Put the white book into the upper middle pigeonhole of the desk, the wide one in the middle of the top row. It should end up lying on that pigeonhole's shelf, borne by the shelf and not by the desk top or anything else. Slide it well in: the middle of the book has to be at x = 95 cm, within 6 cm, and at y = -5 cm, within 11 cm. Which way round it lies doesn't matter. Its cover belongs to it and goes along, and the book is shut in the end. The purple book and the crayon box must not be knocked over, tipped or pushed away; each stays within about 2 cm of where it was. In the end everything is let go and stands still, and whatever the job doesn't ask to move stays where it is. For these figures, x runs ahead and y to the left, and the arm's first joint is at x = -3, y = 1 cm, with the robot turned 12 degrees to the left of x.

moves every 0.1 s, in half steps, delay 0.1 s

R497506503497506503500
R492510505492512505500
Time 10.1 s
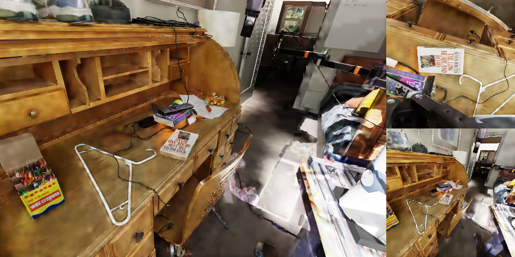C529 R531505371492598516471513405085e649438317

R480524514481530512500
R466536521471546519500
R450552535459570523500
R441564544448588525500
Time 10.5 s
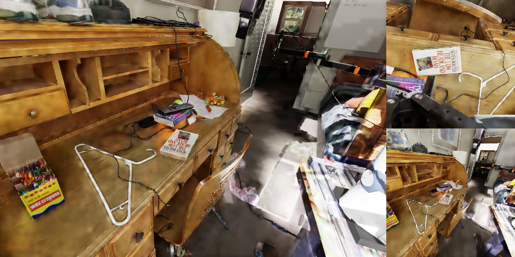C529 R529508372488599509457503410085e648437318

R431568551440602522500
R428570554436610521500
R426568555432614515486
R424568555432618511486
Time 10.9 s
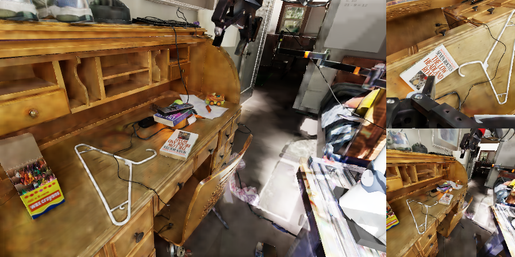C529 R521517378475596488421472445084e639434322

R426566555430620505478
R423566556426622502487
R422568558424624497480
R423570563423624494487
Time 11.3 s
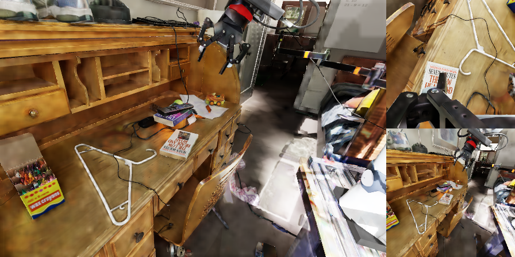C529 R511527384459587474409461512062e627432328

R422576565422626492480
R421582566421626489487
R421592566418628486480
R421598566416628485487
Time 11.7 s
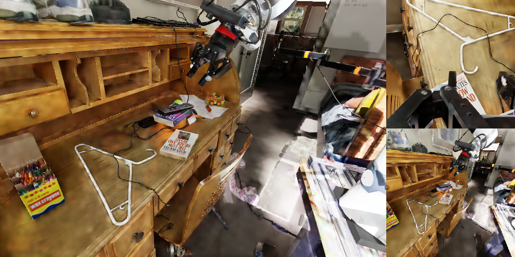C529 R502539391444578472437482576042e615433335

R421608566416630483480
R418616565416630483486
R415628562415630483480
R415636562415632483486
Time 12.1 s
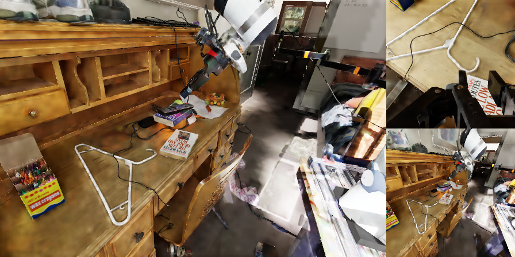C529 R493554399433572481498524597022e600437343

R416644562417632481486
R418648565419632482492
R422640560427620483500
R427632558435612484500
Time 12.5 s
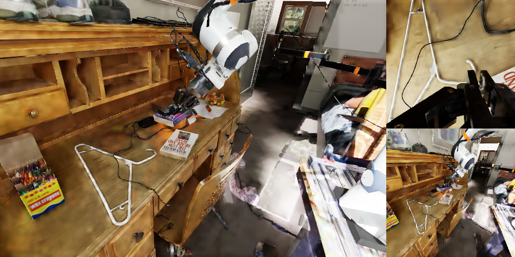C529 R484574406432573495556557560006e582446349

R435612552449594487500
R444592547459582491500
R455566539472560494494
R465544531482544497514
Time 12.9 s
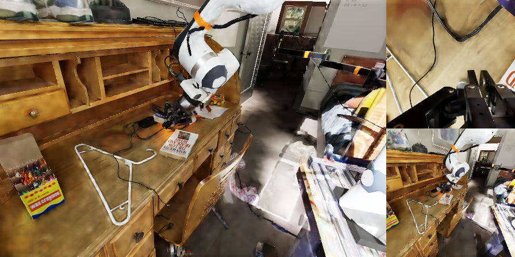C529 R478590410438578504578562512006e569457354

R474522524490528498500
R480508520496518500500
R484500515499512502495
R487498512502508501486
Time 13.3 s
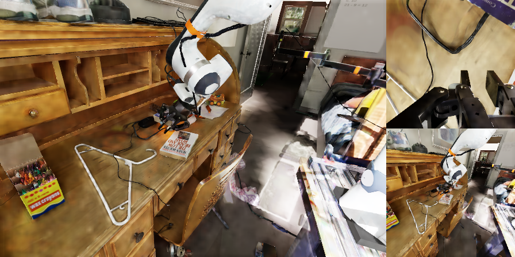C529 R475595413439579506579561498020e565461355

R489500511502508501487
R490500509502506501500
R491502507
R494502504
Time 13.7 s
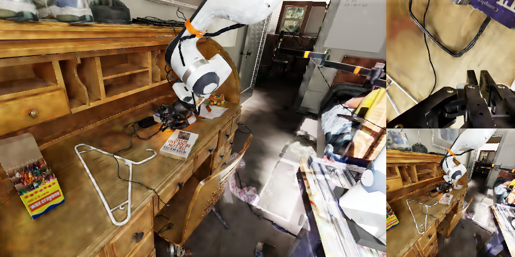C529 R474594414439579508579561496007e565462355

R497502503
hold
hold
hold
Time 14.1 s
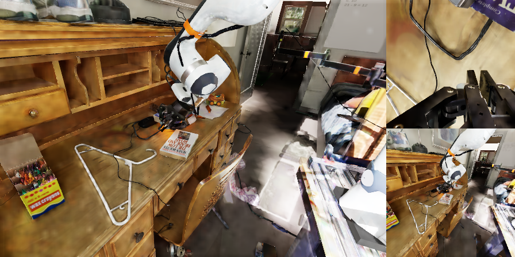C529 R474595414439579509579561496007e564462355

hold
R501518498
R500536500
R498554499
R497566501
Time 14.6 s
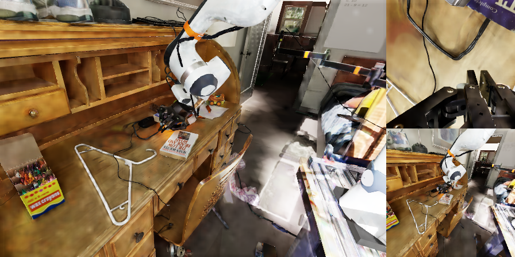C529 R474597414439579509579561495007e563464355

R499556502
R504542501
R516522497
R530506494
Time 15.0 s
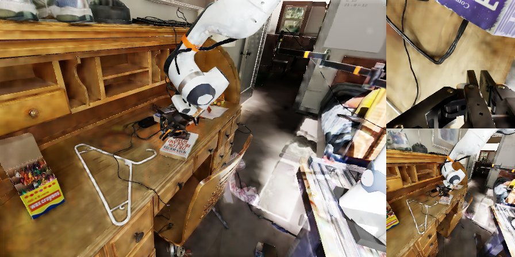C529 R475605413440580509580560494007e560468357

R547496490
R568494483
R574492479
R573488476
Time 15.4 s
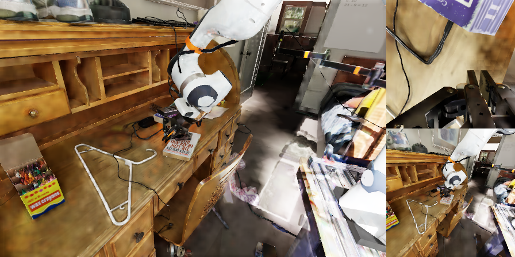C529 R479607413440580511580560495006e560468357

R553480479497494503500
R534474485497496503500
R519454488498496506500
R512438492498494506500
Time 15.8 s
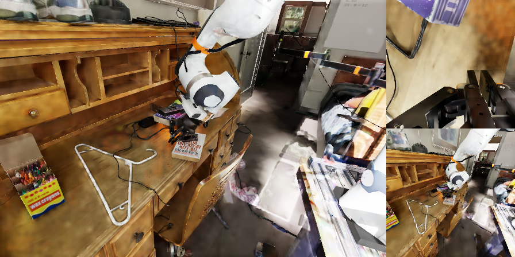C529 R485607411441580511580559495006e562465356

R510422491498494506500
R512414492497496503500
R534426485493496506512
R555444478490496509512
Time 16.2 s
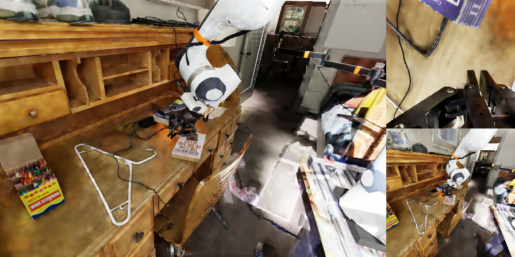C529 R484600412440579511579561495008e565461355

R594460465486494514537
R624468455481492523528
R643468449479490528540
R652462449479492533540
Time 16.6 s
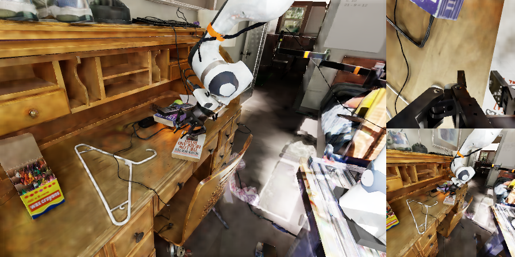C529 R494597410437577506577563492032e572455356

R632458452484492530540
R606456452488494527540
R563458458492494521531
R531462463494494515523
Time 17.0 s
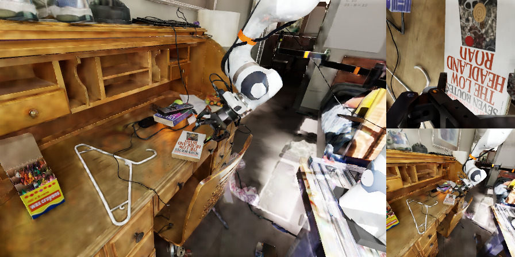C529 R512596407429570500570571488067e582449359

R512468468496494511514
R504472472496494509505
R505476474497494507500
R507478475497494507500
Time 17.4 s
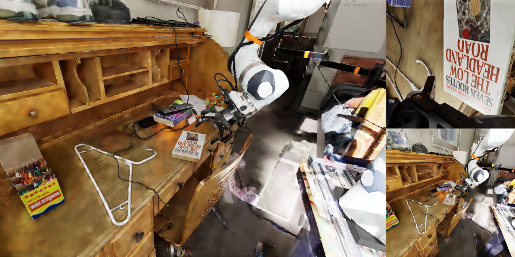C529 R514595405427568499568572487085e584448358

R508480479498494506500
R509484486500494504500
R508488497
R506494502
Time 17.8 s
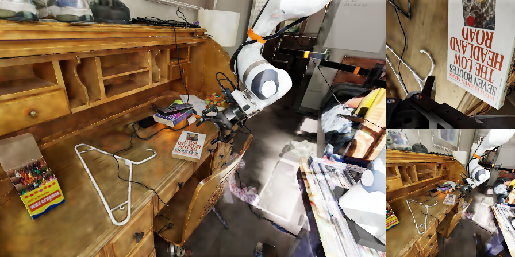C529 R515592402425566497566574488085e586446357

R502500505
R500504504
R499506502
R497506501
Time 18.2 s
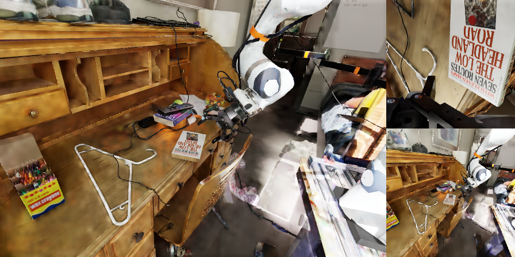C529 R515591402425566497566574489085e587446357

R497506501
R497506501
R497506501
R497506501
R497506501
R499524504498502499494
R500540506498502499494
R498562512500504500488
R495578519500506500493
R491580524500506500491
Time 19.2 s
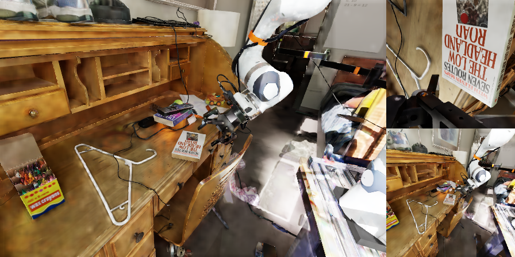C529 R516596401425566496566574488075e585448359

R488578525502506501500
R479560526501506503500
R471546525502506505500
R463530524503506508500
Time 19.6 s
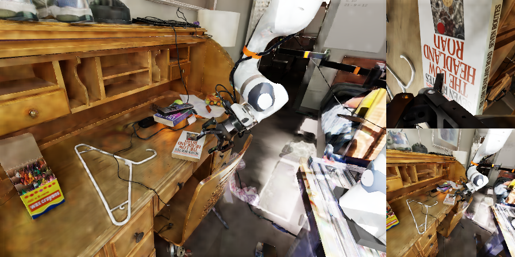C529 R516605403425566495566574488068e579454364

R459520523505506508500
R461512519503506508500
R462506516503504508500
R468504511502504507500
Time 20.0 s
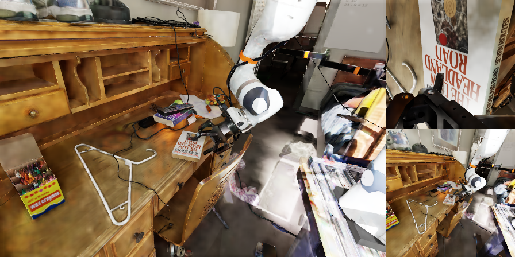C529 R511608405423563497563577488068e576458366

R472502511502504505500
R481504510502506505500
R486504508501506503500
R489504507501506503500
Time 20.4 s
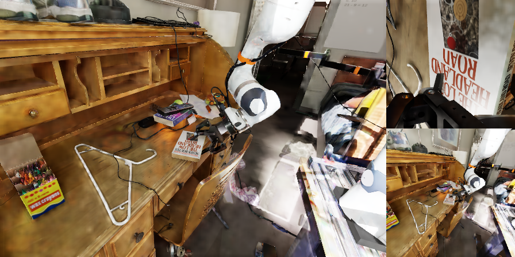C529 R509608405421562497562578489068e575459366

R489504507
R489502507
R492504505
R496504505
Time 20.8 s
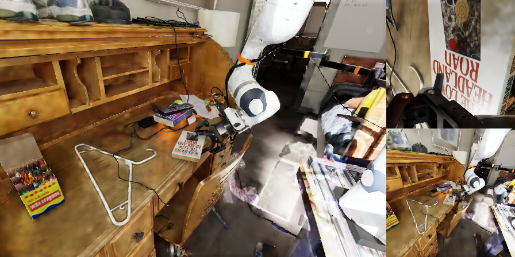C529 R508608406421561498561579488068e575459367

R499502504
hold
hold
hold
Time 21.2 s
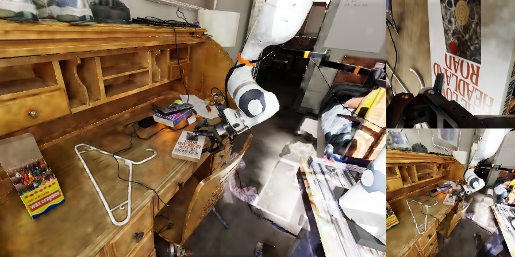C529 R507608406420561499560579487068e575460367

hold
hold
R503498499501500498460
R503498499501500498460
R505494498500500500460
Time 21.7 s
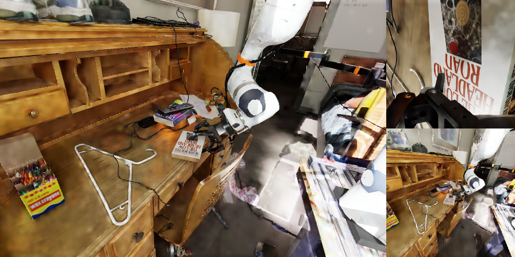C529 R508608406421561499560579487061e575460367

R505486498501500503460
R501474498502498505460
R503466499502498507460
R503454499502500511460
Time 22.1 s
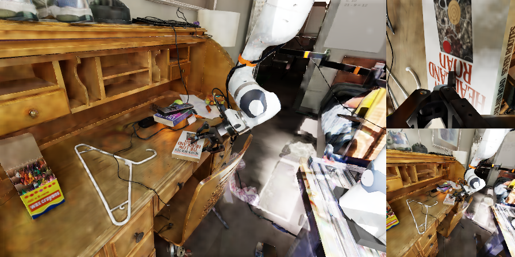C529 R509609406421561499561578488045e575459367

R501442498501500513460
R500426500501500520460
R501414498502500522461
R507410494504500523467
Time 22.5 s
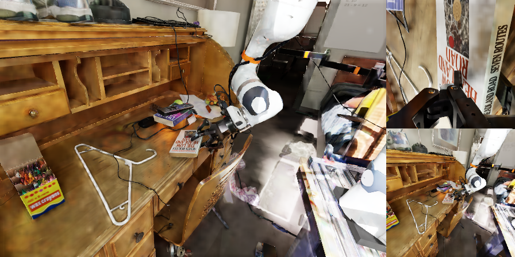C529 R508603407418557500556582489031e578457367

R512408490504500523472
R504400495505502526477
R490388503506504528479
R455366523511510534479
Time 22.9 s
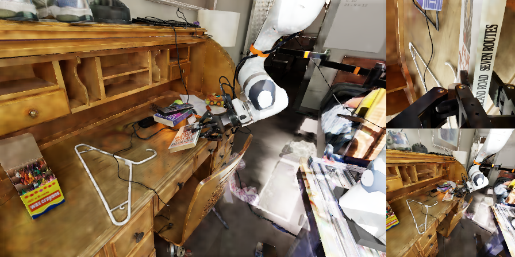C529 R507593408412548502547588491021e583452365

R426350538513514539479
R394336554514518542490
R375330566515520544490
R360334575516522542490
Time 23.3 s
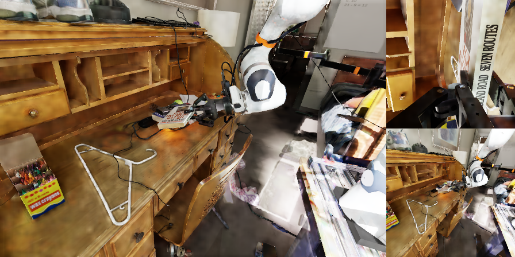C529 R496574416406531512530595494021e586448362

R355342578514522542490
R364362572512520537490
R372382567511518532490
R400418554508514524490
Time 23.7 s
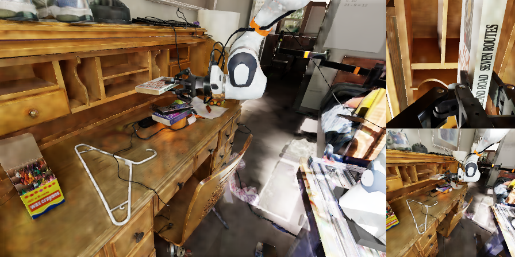C529 R476550428404510526510600499021e585448359

R422448543506510517490
R450478526503506510490
R469494514
R481500506
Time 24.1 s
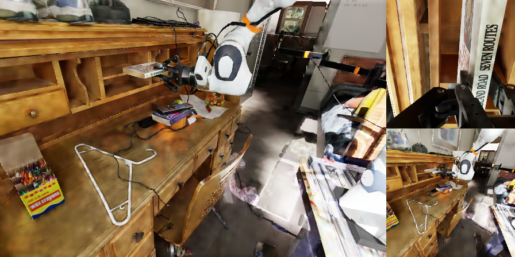C529 R465541434405500532501600502021e582450360

R487498501
R490496498
R491496496
R494498498
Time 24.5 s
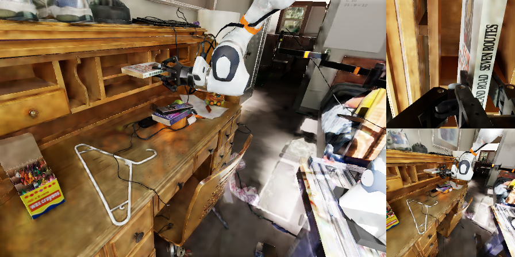C529 R464541435405499533500600502021e581451361

hold
hold
R503500503
hold
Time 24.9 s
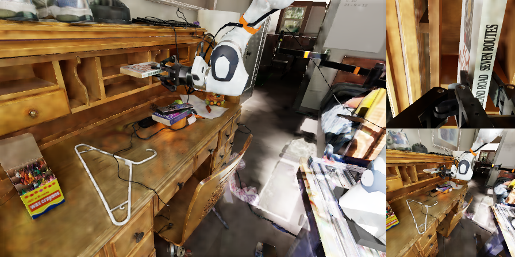C529 R463541434405499532500600502021e581451360

hold
hold
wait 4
R474500513
R447502527
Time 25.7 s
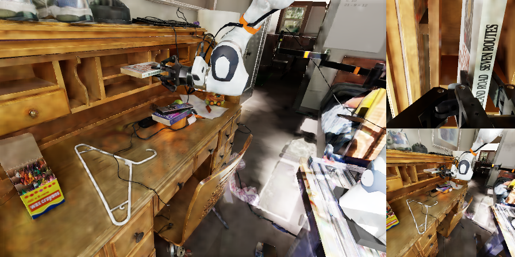C529 R463541435405499532500600502021e580451361

R411510548
R384520563499502497490
R376528568
R376532568
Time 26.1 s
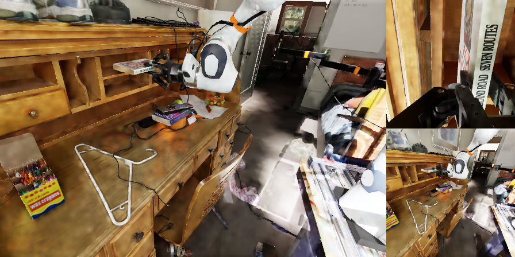C529 R453540440405498532499600503021e576456363

R396536559
R416536554e459586551
R436534544e473574548
R450530541
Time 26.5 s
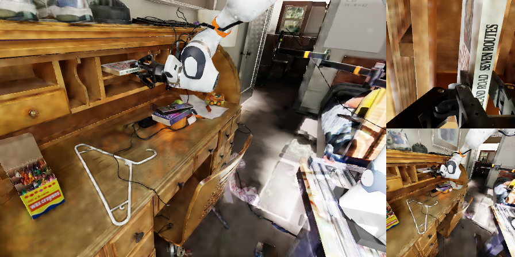C529 R439544446405499532500600503021e567467367

R467522537
R477518532
R485512522503500499514
R492512516
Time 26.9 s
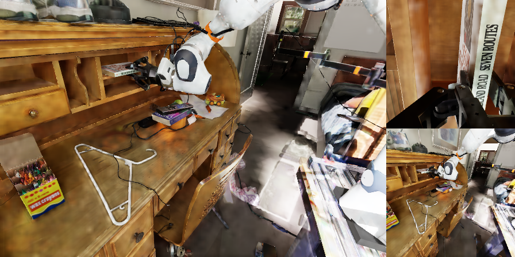C529 R434546450406498533499600502021e565473371

R498512512501500498519e513514528
R500500500500500500513
R500500500500500500505
R504502501
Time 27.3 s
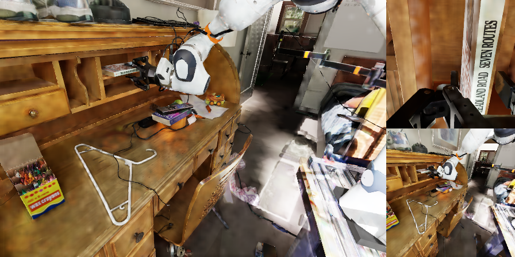C529 R433546449406497533497600501040e565474372

R504506501
R504506501
R504506501e492500488
R505506504e492500488
R503506503
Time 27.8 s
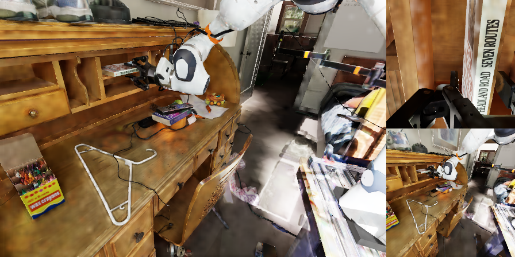C529 R433546449406497534497600502041e566474372

R502504501
hold
hold
hold
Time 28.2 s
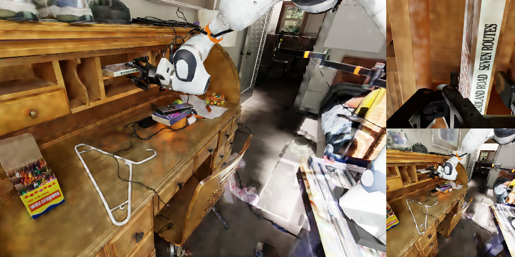C529 R433546450406497533498600503041e565474372

hold
hold
hold
hold
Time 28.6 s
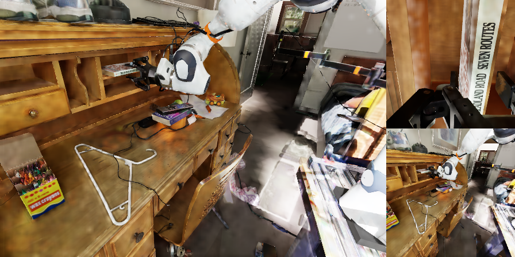C529 R433546450406498533498600502041e565474371

hold
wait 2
R514500490500500500535
R530500482503500499535
R549502472503500497516
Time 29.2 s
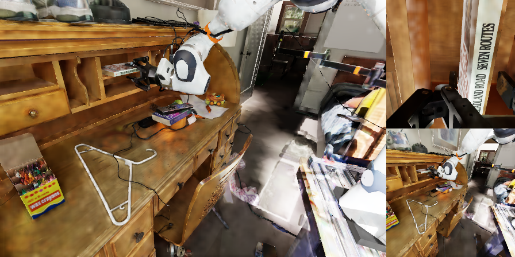C529 R433547450406498533499600502047e565474371

R567498463503500497507
R568492462505500498480e547438494
R565486463505500498481e550440498
R549482472503498497460
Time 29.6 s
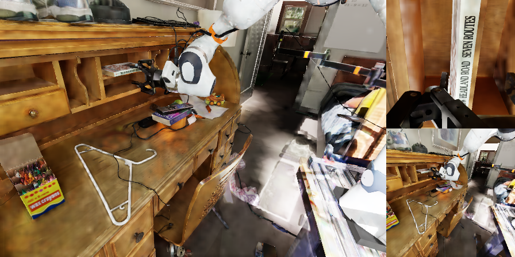C529 R439549447406501533501600501054e567470370

R534480477501496498467
R520480480501494498461
R513482483499492497470
R502486490496494499479
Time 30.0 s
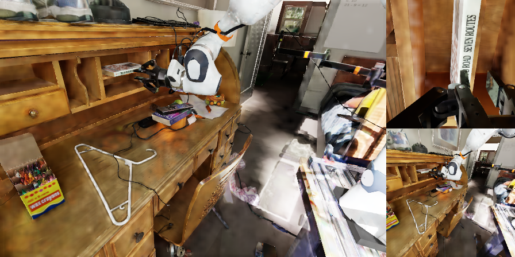C529 R443548445405502532503600501016e570467370

R493490497496496499488
R476492508
R459494519
R444498530e486546531
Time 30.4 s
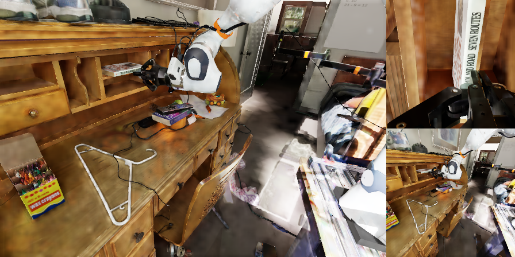C529 R442547445405503530503600500000e570467370

R435506537e478562535
R436512538
R445514539
R458512533
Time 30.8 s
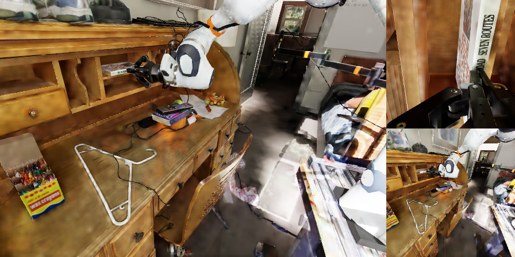C529 R435546448405503530504600500000e568471372

R469510525
R492506510
R511506498
R537506482
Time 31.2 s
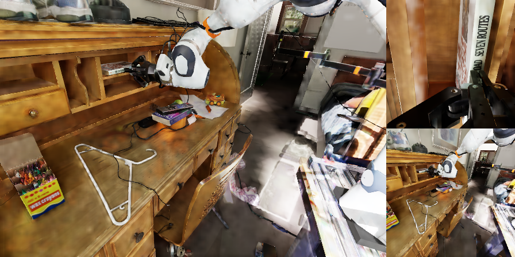C529 R432546451405503530503600500000e566475374

R561504470
R584502459500500500514e561430502
R596490449502500501508e570418496
R597478447504500501540
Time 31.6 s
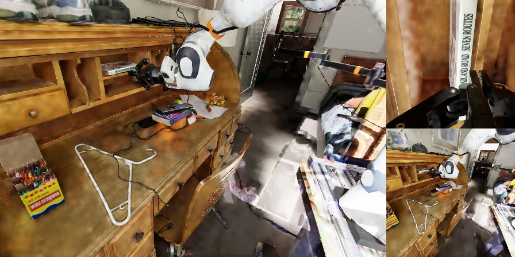C529 R437549449405505530505600498007e569472374

R593472446506500502540
R580472447506500502540
R565474452505500504540
R552476460505500504540
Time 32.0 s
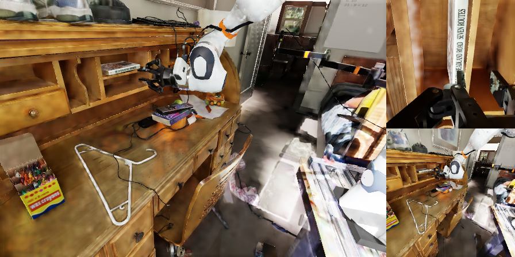C529 R448548444405505530505600498033e576464373

R540478468505502504540
R528480476505502504539
R519482484505502504530
R515482489505502504522
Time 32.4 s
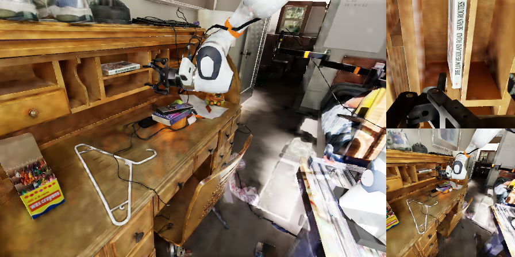C529 R453548441404505529505600498068e578460371

R512482490505502504513
R512482492505502504500
R510482491505502504500
R509484493
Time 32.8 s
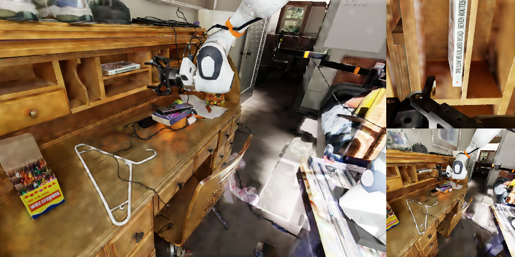C529 R453547440404505529505600499085e579459371

R508488495
R505494498
hold
hold
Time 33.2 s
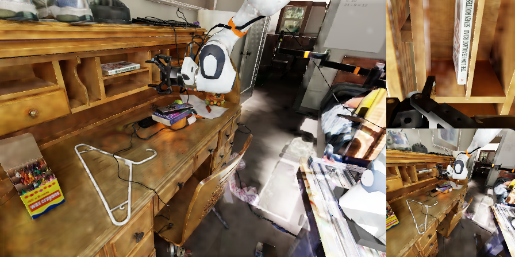C529 R454545440405503530504600501085e580458371

hold
R497502501
R497502501
hold
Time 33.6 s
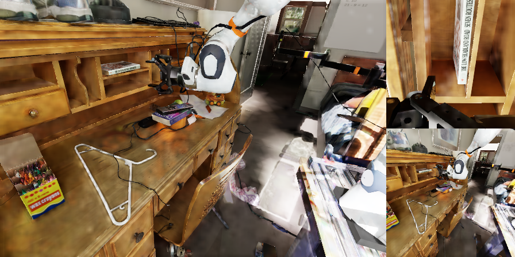C529 R455545440405503530504600501085e581458371

R497502501
hold
hold
hold
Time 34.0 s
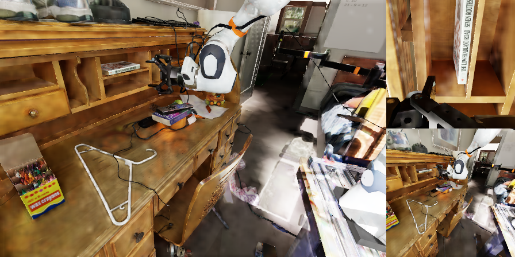C529 R455545440405503530504600501085e581458371

hold
hold
hold
hold
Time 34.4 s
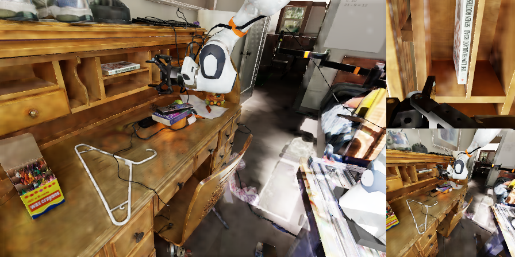C529 R455545440405503530504600501085e581458371

done
